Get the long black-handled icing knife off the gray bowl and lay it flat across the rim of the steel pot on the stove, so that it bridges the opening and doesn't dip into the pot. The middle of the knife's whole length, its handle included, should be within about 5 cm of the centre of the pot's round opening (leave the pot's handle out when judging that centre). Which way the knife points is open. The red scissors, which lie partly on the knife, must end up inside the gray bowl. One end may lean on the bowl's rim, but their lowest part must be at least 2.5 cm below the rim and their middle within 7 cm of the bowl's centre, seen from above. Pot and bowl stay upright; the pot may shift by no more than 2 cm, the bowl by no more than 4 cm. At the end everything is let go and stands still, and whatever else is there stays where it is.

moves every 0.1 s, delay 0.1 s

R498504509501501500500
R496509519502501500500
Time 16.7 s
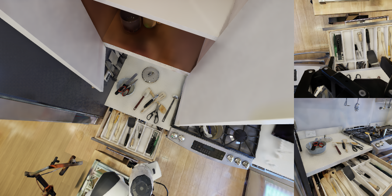C577 R488707195495599489412501547087e421649108

R493514532504502500500
R489519542504503500500
R488519542504504500500
R488519544504504500500
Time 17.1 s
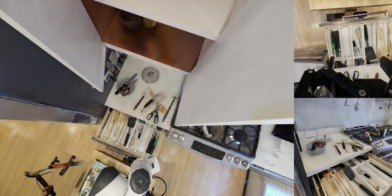C577 R487711204495600492412499548087e422648111

R489519545505504500500
R489518544505504500500
R488519544506505500500
R488519545506505500500
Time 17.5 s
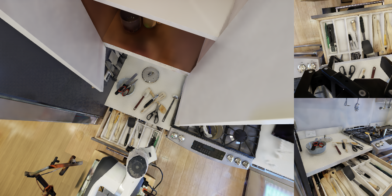C577 R484717216496600497414498550087e425646116

R488518544505505500500
R488518544505504500500
R488519546505504500500
R488518545505504500500
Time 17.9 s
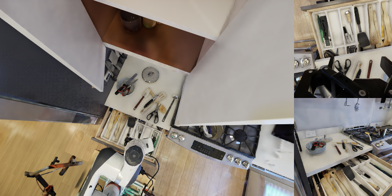C577 R481724230497600502415496553087e428644122

R488518545505505500500
R488518547506505501500
R489517545506504501500
R489517546505504501500
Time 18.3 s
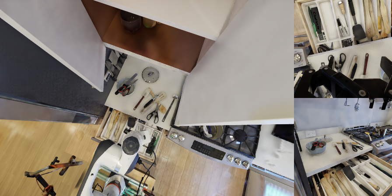C577 R478729240497600507417494555087e430644128

R489516548505505501500
R489515548505505501500
R489515549505504501500
R489516550505504501500
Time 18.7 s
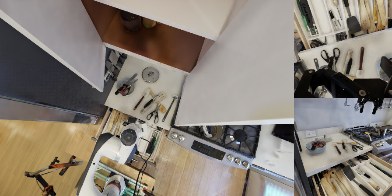C577 R475735252498599511419492557087e433643136

R490515549505504501500
R489516550505505501500
R489516551505505501500
R489515549505504501500
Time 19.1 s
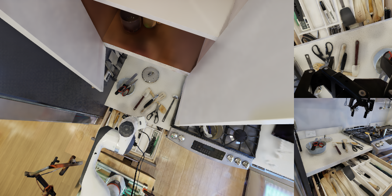C577 R473741265499599516420490560087e436644145

R489516550505504501500
R489516550506504501500
R490516549505504500500
R490517549505505500500
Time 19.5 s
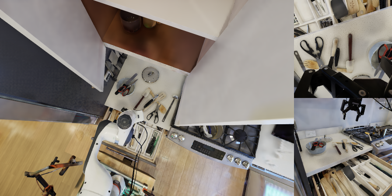C577 R469746277499598521422486561087e439646154

R491517550505505500500
R492516549505504499500
R492517550505504499500
R492517551505504499500
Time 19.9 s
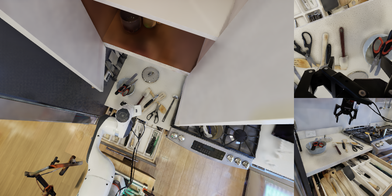C577 R466752289500597526424483563087e441649163

R493517549505504499500
R492517550505504499500
R492518551505504499500
R492517550505504499500
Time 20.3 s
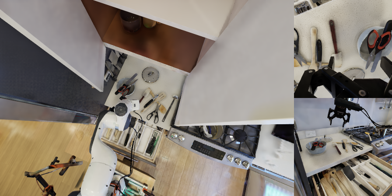C577 R464757301501595530426481565087e444654173

R492517551505504499500
R493518552505504499500
R494517551505504499500
R495518552505504499500
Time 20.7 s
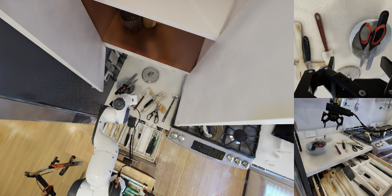C577 R460763314502594534428478566087e445660183

R495518553505504499500
R496517551505504498500
R496516549505504498500
R497514544505503498500
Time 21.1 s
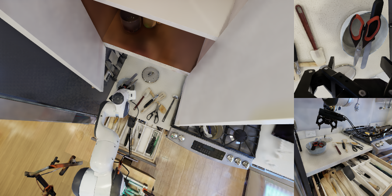C577 R458769326503593538430475567087e445668192

R497511539504503498500
R499508534504503498500
R500506529504503498500
R501503523503502498500
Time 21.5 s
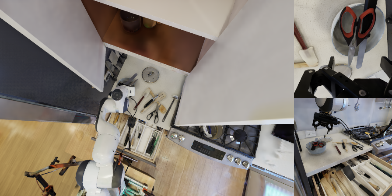C577 R456773334504591540432473568087e444674198

R502502520502502498500
R502501518502502498500
R501502517502502498500
R501502516502502498500
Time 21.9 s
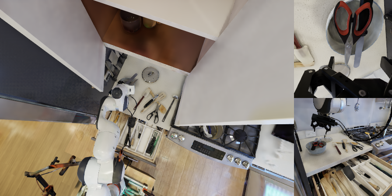C577 R455774338505591542432472568087e444677200

R500503516502502498500
R501502514
R502501512
R502499510
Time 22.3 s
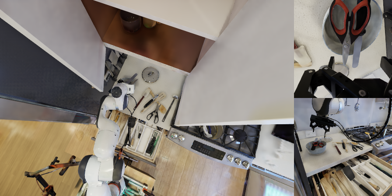C577 R455775340505591542432472568087e443679202

R503498508
R503498507
R503498506
R502499505
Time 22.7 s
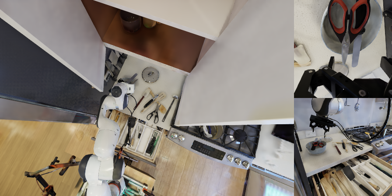C577 R455775341506590543433472568087e443680202

R501500503
hold
hold
hold
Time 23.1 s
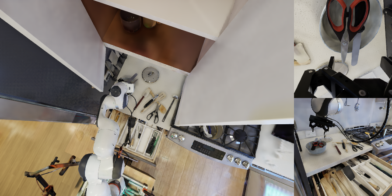C577 R455775342507590543433472569087e443681203

hold
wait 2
R505507504500500500460
R510514509500500500460
R517525515500500500460
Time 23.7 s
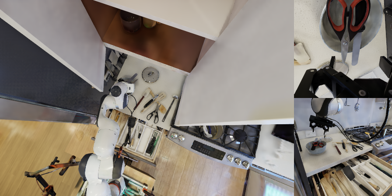C577 R456776342507590543433473569074e443683204

R522533520500500501469
R518527518500499501479
R513524515501499501489
R506520512
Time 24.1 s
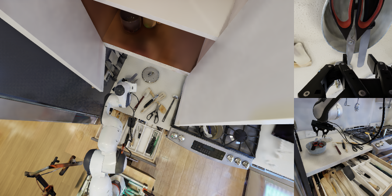C577 R462784346508590542434473570042e444689207

R500518509
R498518507
R496519505
R495520505
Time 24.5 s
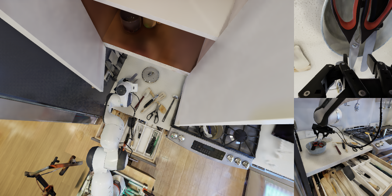C577 R462790347508590543434473570042e445694210

R494520504
R494519504
R496512504
R498506503
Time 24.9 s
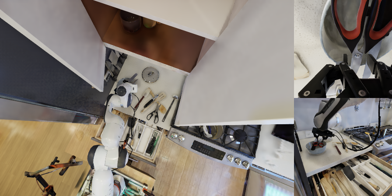C577 R460797348508590543434473570042e445698211

R500501503
R500498503
R500498502500499500460
R500499502500499500460
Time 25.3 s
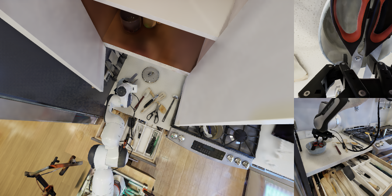C577 R460797348508590543434472569039e445699211

R500500501500499500461
R500501500500499500472
R500501500500499500479
R500501500500499501479
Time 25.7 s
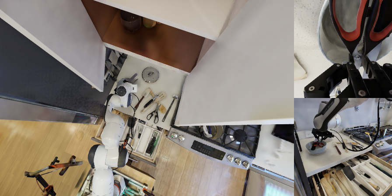C577 R460796348508590543433472569021e445699211

R500501499500500501479
hold
hold
hold
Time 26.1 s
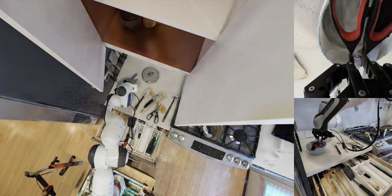C577 R460796348507590543433472569021e445699211

hold
R502494497500497500490
R504486495500494500490
R506480493500487500490
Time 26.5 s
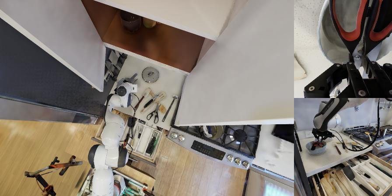C577 R461796348507590544431472567021e446699211

R506474491500482501490
R506473490499482501490
R503474488498484501490
R497480488498489501490
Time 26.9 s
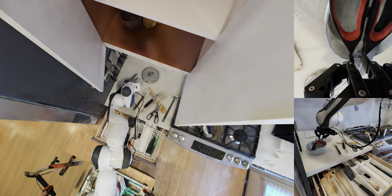C577 R464792349499589545421471555021e451698210

R492485489498493501490
R491489489498496500490
R491491489497498500490
R493491489497498500490
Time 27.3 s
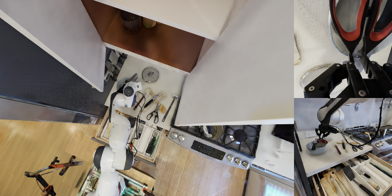C577 R464791348497589545419471551021e453696209

R495490490
R496490491
R498493493
R500497495
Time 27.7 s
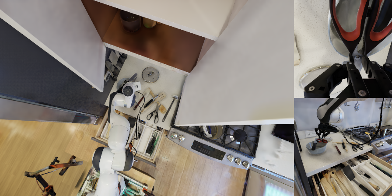C577 R462788346496590543418472550021e453694208

R501500497
R501502499
R501503501
R501501503
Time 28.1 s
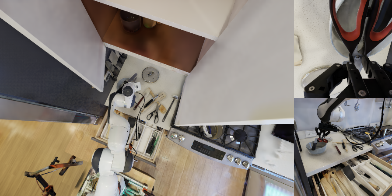C577 R462788345496590543418473551021e453692207

R500500503
R500500504
R501500504
R501500503
R501500503
R501500503
R501500503
R501500503
R501500503
R501501503
R501501503
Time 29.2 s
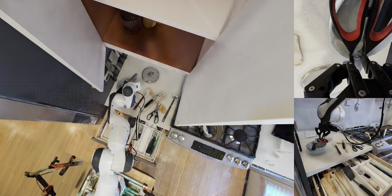C577 R462788345496590543418473550021e453692207

R500502502
R500502502
R500502501
hold
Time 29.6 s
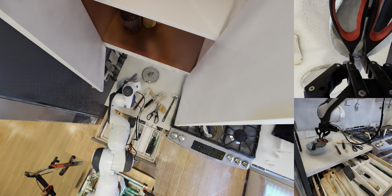C577 R463788346496590543418473550021e453693207

hold
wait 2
R500499497499496498490
R501499493498492497490
R502499488496485494490
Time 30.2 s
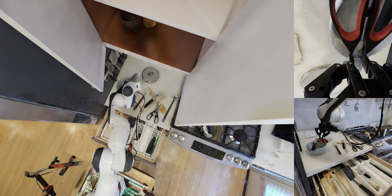C577 R463788346497590543416474548021e453693207

R503499483494480492490
R504499478492477491490
R504497476491476491490
R503495475491476490490
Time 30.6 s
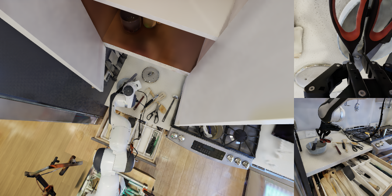C577 R464789343496592539406483531021e455693207

R503493474491475490490
R502493474491475490490
R502493473491475490490
R502494472491475490490
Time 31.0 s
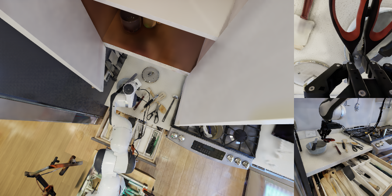C577 R465789339497595532400495508021e456691206

R502494471490475490490
R502494470490475489490
R502494470490475489490
R502494470490475489490
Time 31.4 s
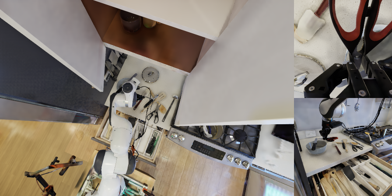C577 R466788334501597525402505483021e456690205

R502494468490475490490
R503494467490475490490
R503494467490475489490
R503493466490475489490
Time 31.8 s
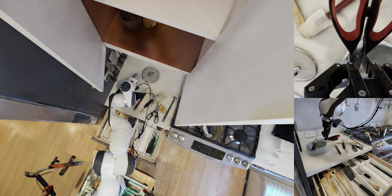C577 R467788330506598519410513459021e456688204

R503493465490475489490
R501496469491474490490
R500499474491474491490
R493508488493476493490
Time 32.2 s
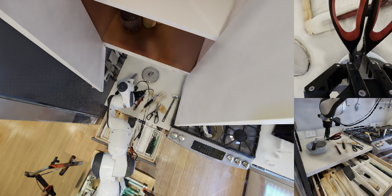C577 R468788326512598516425519436021e456687203

R488516502494478496490
R488515505496485497490
R483517514497490498490
R479517520497494499490
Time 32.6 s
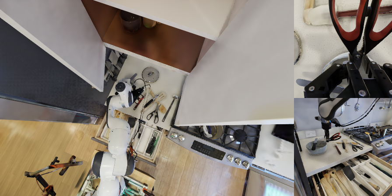C577 R464792327512598515438519424021e455689205

R482512517497496499490
R482511518498498499490
R484510518
R485509517
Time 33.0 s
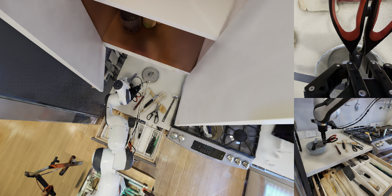C577 R457797333511598515440519423021e452697209

R488507513
R491507511498499498490
R493506509498499498490
R495506507498499498490
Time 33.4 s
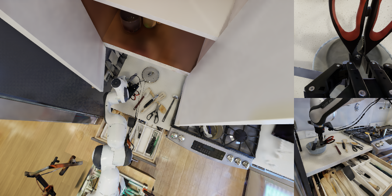C577 R454799336511598515440518422021e450702211

R496504505498499498490
R496504504498499498490
R496504504498499497490
R495505504498499497490
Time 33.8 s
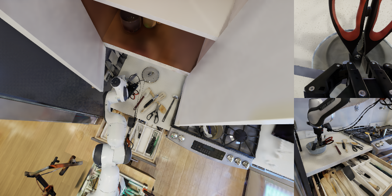C577 R453800338510598515439518423021e448706213

R496505503498499497490
R497503502498499497490
R499503500497499498490
R500502498497499498490
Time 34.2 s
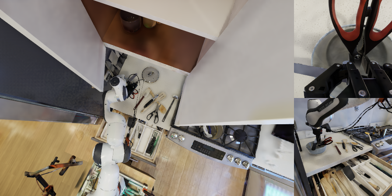C577 R452801340511598515439519423021e447708213

R500502498498499498490
R499502497498499498523
R499502497498499498523
R499502497498499498523
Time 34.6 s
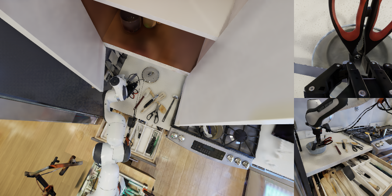C577 R452801340512598514440519422030e447709214

R499501498498499499514
hold
hold
hold
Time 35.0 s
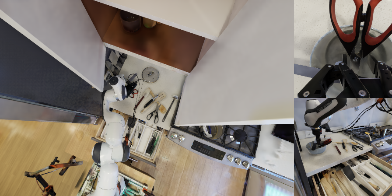C577 R452802339513598513441519422044e446710214

hold
hold
hold
hold
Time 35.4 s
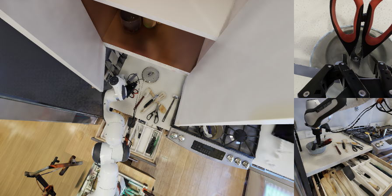C577 R452802339513598513441518422044e446710214

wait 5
R499487498500502500500
R499474496500504500500
R498463493501510502506
R496457491501516505506
R495464489501521508500
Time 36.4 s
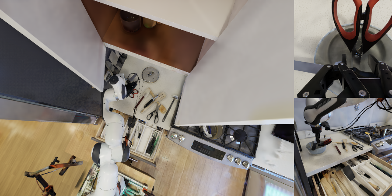C577 R451795340511598514435518426050e446707214

R494476487500524509500
R495487486500526510500
R495493486500527511500
R495494487500527512500
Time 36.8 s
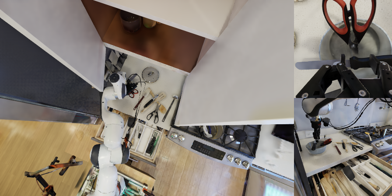C577 R449789339504599513418511444050e446703212

R495492488501527512500
R495490490502527512500
R494489490503527511500
R493489490502526511500
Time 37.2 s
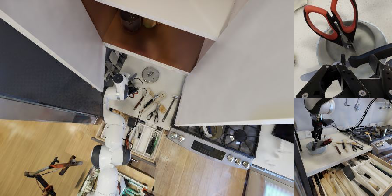C577 R449787339496599515406501467050e448700211

R492490489502526512500
R491490489502526512500
R492490488502527512500
R492490487502527512500
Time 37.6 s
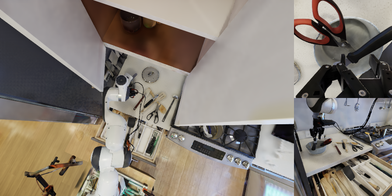C577 R447786339488597519401490491050e450696209

R492490487502527512500
R492489486502527512500
R492489485501527511500
R492489484501527511500
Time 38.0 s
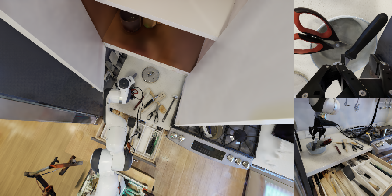C577 R445784339482595526404477517050e452692207

R492489484501526511500
R492489484501526512500
R493490483501527512500
R494491483501523510500
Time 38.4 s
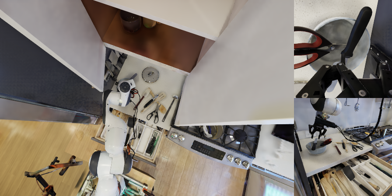C577 R443781339478592533415465539050e452687205

R494492483501520508500
R495493484500513505500
R496494484500508503500
R498495486499505501500
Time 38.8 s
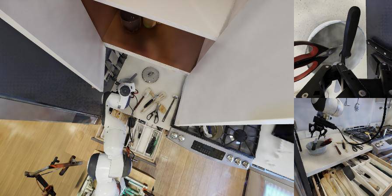C577 R442780338477590537424460550050e452684203

R499496487500504501500
R499496488500503500500
R499497488500503500500
R497498488
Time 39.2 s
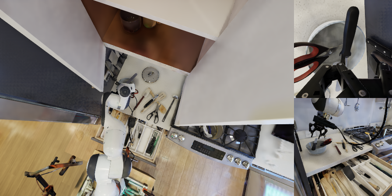C577 R443779338477590538425459552050e452682202

R496502488
R497505490
R498506494
R500505498
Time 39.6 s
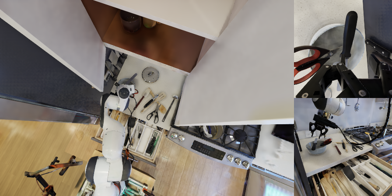C577 R442778335477590538426459553050e452680200

R501503501
R501501503
R501500503
R501500503
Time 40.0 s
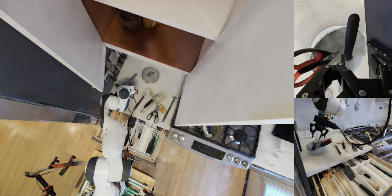C577 R442779334478590537426460553050e452679200

R500500503
R500500503
R500500503
R500500503
R500500503
R500500503
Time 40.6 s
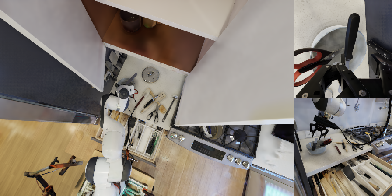C577 R442779334478590537425460553050e452679200

R500501502
R500502502
R500502501
R500502501
R499502501
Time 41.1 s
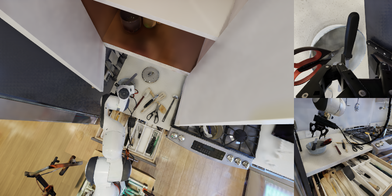C577 R442779335478590538425460553050e452680200

hold
hold
hold
hold
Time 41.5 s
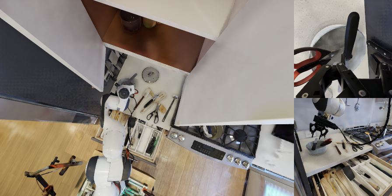C577 R442779335478590538426459553050e452681201

hold
R498509503499502500500
R496518507499505500500
R495527510500506500500
R495533513500507499500
R497531513501506499500
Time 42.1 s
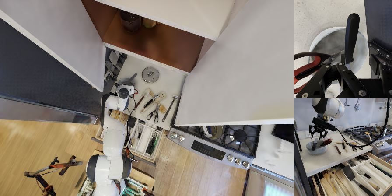C577 R440785336478590537429459557050e451684203

R499527513501505498500
R501523512502503498500
R502520511502502498500
R503519509
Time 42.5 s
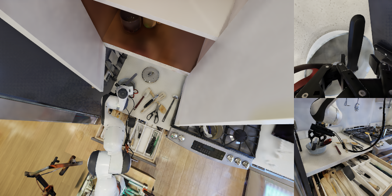C577 R438793338479590538430459559050e450689206

R503519509
R503513507
R503507506
R503502505
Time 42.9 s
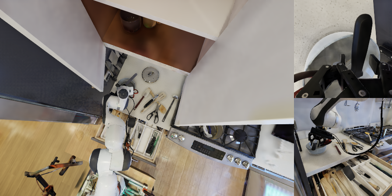C577 R438798339479590538431459559050e450692208

R503499505
R503499504501501498460
R502500502501501498460
R501501501501501499460
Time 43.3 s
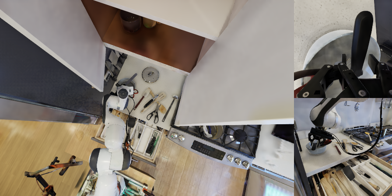C577 R439797340481590539430460559031e449693208

R501501500500500500464
R501501499500500500474
R501501499500500501475
R501501499500500501475
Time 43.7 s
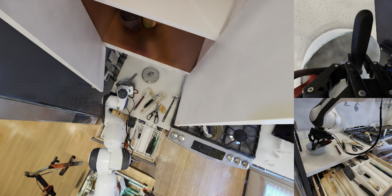C577 R439797341481590539430460559026e449693208

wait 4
R502489495
R503477492
R503467489
R501458485
R498464484
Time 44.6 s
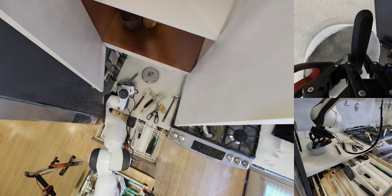C577 R442792341482589541431458560026e449690207

R495474483498498500490
R493485484497498500490
R493491485497498501490
R493493487497498501490
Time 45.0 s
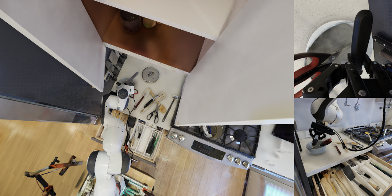C577 R442788340482589541431459559026e449687205

R494493488497498501490
R495491490
R497492493
R499495496
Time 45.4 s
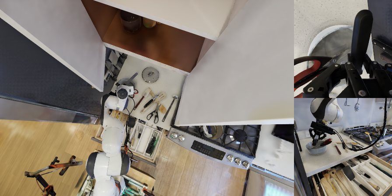C577 R441787338481590539431460560026e449685204

R500499498
hold
R500503501
R500502502
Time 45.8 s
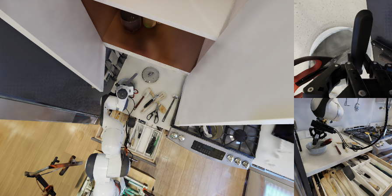C577 R441786336481590538430460559026e449684203

R500501503
R500501504
R500500504
R500500504
R500500504
R500500504
R500500504
R500500504
R500501503
R500502503
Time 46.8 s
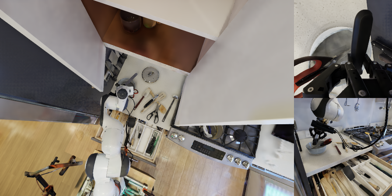C577 R441786337481590538430460559026e450684203

R500502502
R500502502
hold
hold
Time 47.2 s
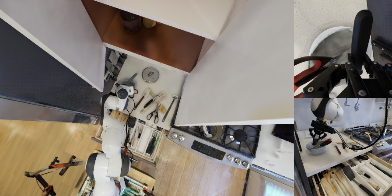C577 R441787337480590538430460559026e450684204

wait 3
R507497493500502499490
R514494486500503499490
R525490476500505500490
R533487465500507499490
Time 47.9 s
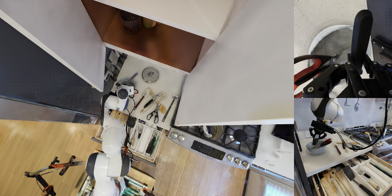C577 R443786337481590540432459560026e450683203

R534484460499507499490
R533482454499507499490
R532481451498507499490
R530482451498507499490
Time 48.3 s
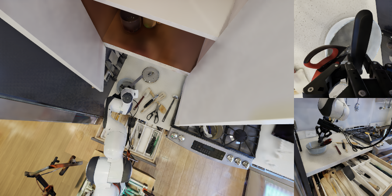C577 R454783330484589542436458565026e453677198

R530483450499507499490
R531484450499507499490
R530486451499507499490
R530487450499507499490
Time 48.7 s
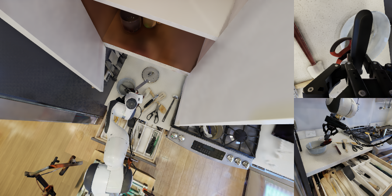C577 R464779321487590543441458570026e455670191

R531487450499508499490
R529488451499507499490
R530488451499507499490
R530488451499507500490
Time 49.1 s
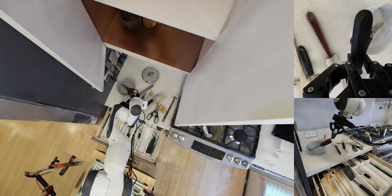C577 R474777311490590543447458574026e456664184

R529489452499507499490
R530490452499508499490
R530491452499508499490
R528492453499507499490
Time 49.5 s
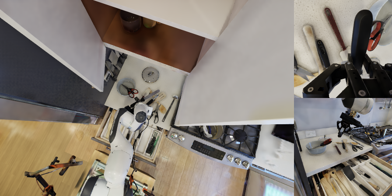C577 R485775301493590544453458578026e457660178

R529492453499507499490
R530492453499508499490
R528493454499508499490
R529493454499508499490
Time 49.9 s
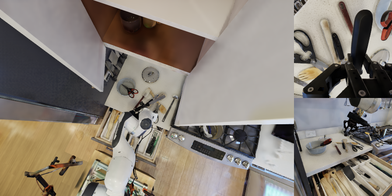C577 R495773291496590544459459581026e457657173

R530493453499508499490
R529493454499507499490
R530492454499507499490
R531492453499508499490
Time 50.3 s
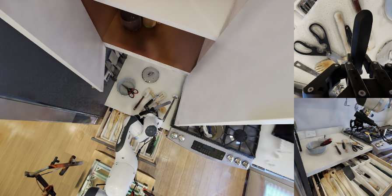C577 R505772282499590544465459584026e457654168

R529493455499508499490
R530493454499508499490
R530493454499508499490
R529493456499507499490
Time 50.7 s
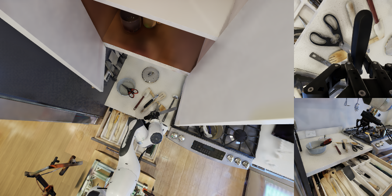C577 R517771271504590544472458587026e457653164

R531493457499507499490
R532494457499508500490
R530494459499508500490
R531494460498508500490
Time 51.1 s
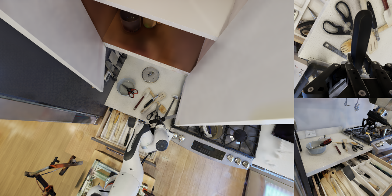C577 R527770263508589544478458588026e458652162

R531494461498507501490
R530494464498507501490
R532494466499507501490
R535493468499507501490
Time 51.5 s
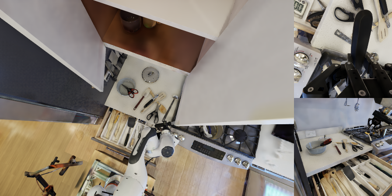C577 R538770254512590543485459590026e459652160

R535493472499506502490
R538494475499507502490
R541496477499507502490
R541499480499507502490
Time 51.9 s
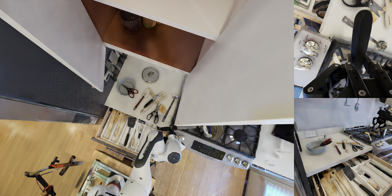C577 R549767247515589542491458591026e462652159

R543501483498507502490
R545502485498507502490
R544502487498507502490
R546502490498508502490
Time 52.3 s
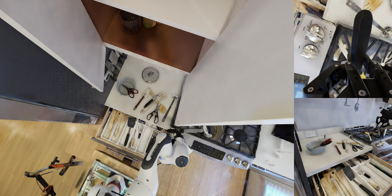C577 R562767243518589542497458591026e467654160

R548503493498508502490
R546503495498508503490
R548503498499507503490
R549503500499507503490
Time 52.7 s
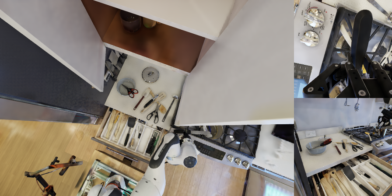C577 R576767242521589541503458591026e473659162

R548503501498507502490
R550504503498508502490
R550504505498508502490
R549504506498507502490
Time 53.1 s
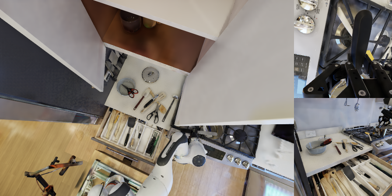C577 R589767244523589540508458590026e480665165

R550504506498507502490
R552504506498508502490
R551504506497508502490
R548504505497507502490
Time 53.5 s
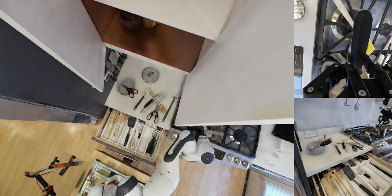C577 R602767246524589539514457589026e487674169

R543503505497507501490
R538503504497506501490
R532503502497505501490
R527502501497505501490
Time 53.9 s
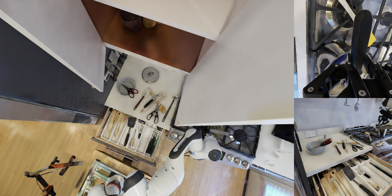C577 R613767249525589538517457589026e493682172

R521502498497504501490
R518501497497504501490
R516501495497504501490
R515501494497504501490
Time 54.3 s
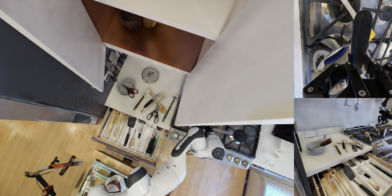C577 R617768250526589537519457589026e496688173

R515501494497504501490
R515501493497504501490
R513501493497504501490
R510501492497504501490
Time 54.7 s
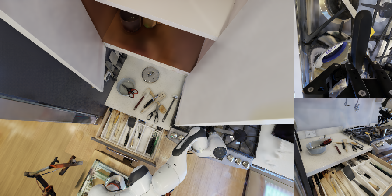C577 R620767251527589537519457588026e497692174

R507501492497504501490
R505501491497503502490
R504501491497503502490
R504501490497503502490
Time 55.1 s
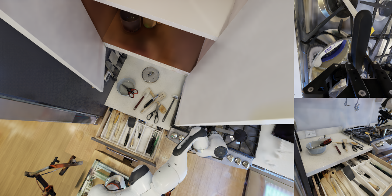C577 R621768251527589537520458588026e498694174

R504501492498503501490
R502501495
R501501498
hold
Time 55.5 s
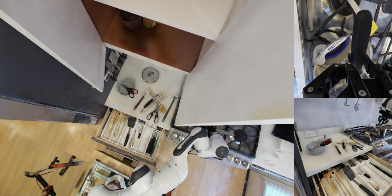C577 R622768249527590534523459588026e499694174

hold
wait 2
R499507499
R498513498
R498517498
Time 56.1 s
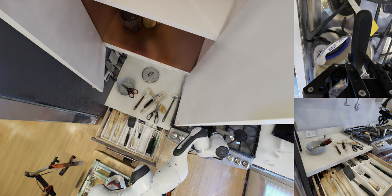C577 R622770249526590534524460589026e499695174

R498517498
R499515498
R500512499
R500508499
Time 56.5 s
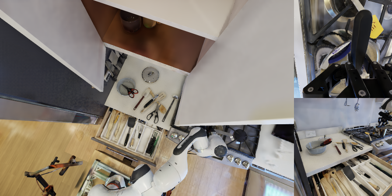C577 R622774248525591533524461589026e500697174

R499508500
R499508500
R499509500
R499507501
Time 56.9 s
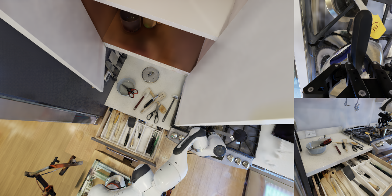C577 R622776248526591533524461589026e500697174

R499505501
R499502501
R498501502
R498501502
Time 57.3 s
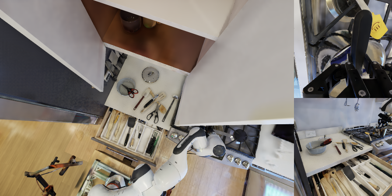C577 R622777248526591533525461589026e500698174

R497501502501498499520
R496501501501498500520
R496501500501499500520
R497499500501500500512
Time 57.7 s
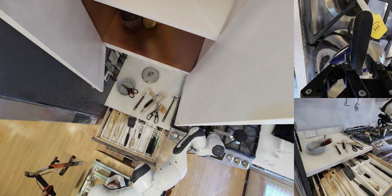C577 R622778248527590534523460589044e500698174

R497497499
R497496499
R498496499
R499498499
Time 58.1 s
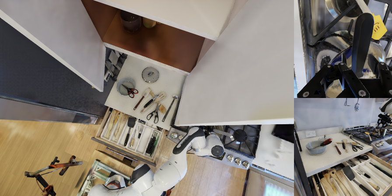C577 R622777248527590534523459588046e499697174

hold
hold
hold
hold
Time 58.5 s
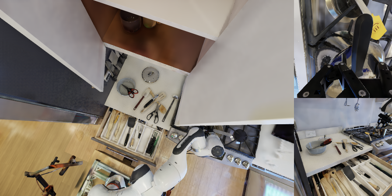C577 R621777248527590534523460589046e499696174

hold
R502500501
R502500501
R502500501
R502500501
R502500501
R502500501
R502500501
R502500501
R502500501
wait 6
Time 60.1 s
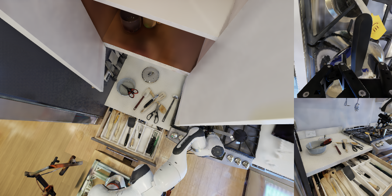C577 R622777248527590534523459588046e499696174

hold
hold
R497491496
R495483493
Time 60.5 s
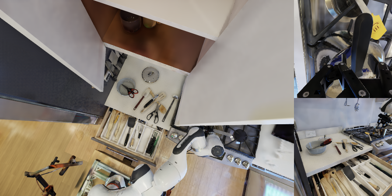C577 R622777248527590534523459588046e499696174

R488470487500500501540
R480459481500500501540
R469454474499499502538
R459454468499499502529
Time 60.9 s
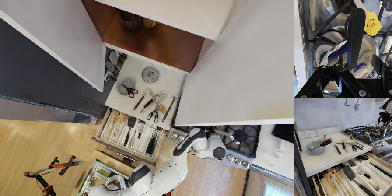C577 R622769246529589535522458588068e497690172

R457463469498499503519
R458472471498500503510
R466485477498500503500
R473495482
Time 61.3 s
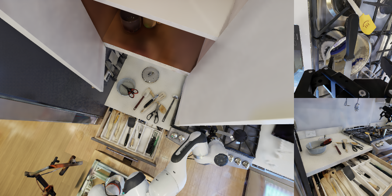C577 R615757241528589535523458588088e492679169

R479501487
R484503490
R486501492
R488499493
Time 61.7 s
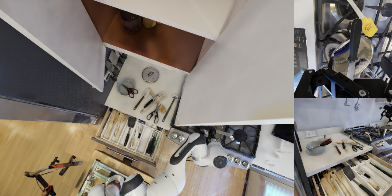C577 R613758239527590535523459588088e490675168

R488499494
R490502494
R492505495
R496506497
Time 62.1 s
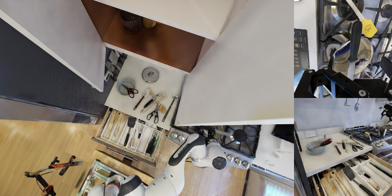C577 R610757238527590534523459588088e488673167

R499505499
R501503501
R502501501
R503500502
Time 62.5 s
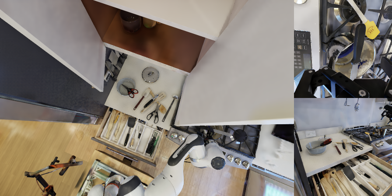C577 R610758237526590534523460589088e487672167

R503500502
R503500502
R503500502
R503500502
R503500502
R503500502
R503500502
R502501501
R502502501
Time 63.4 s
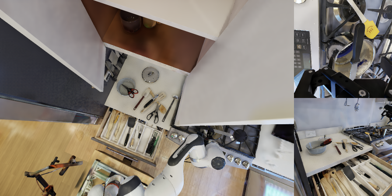C577 R610757238527590534523460589088e487673167

R501502501
hold
hold
hold
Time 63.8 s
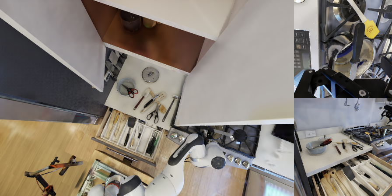C577 R610758238527590534523460589088e488673167

hold
hold
hold
hold
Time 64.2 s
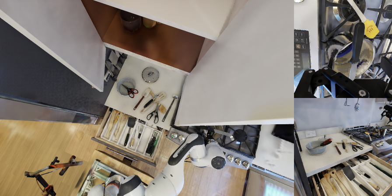C577 R611758238527590534523460589088e488673168

hold
hold
hold
hold
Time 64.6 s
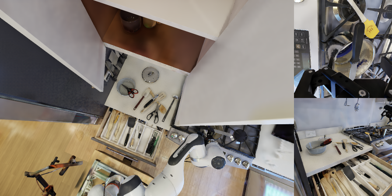C577 R611758238527590534523460589088e488673168

hold
hold
hold
hold
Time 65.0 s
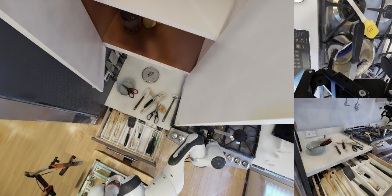C577 R610758238527590534523460589088e488673168

done
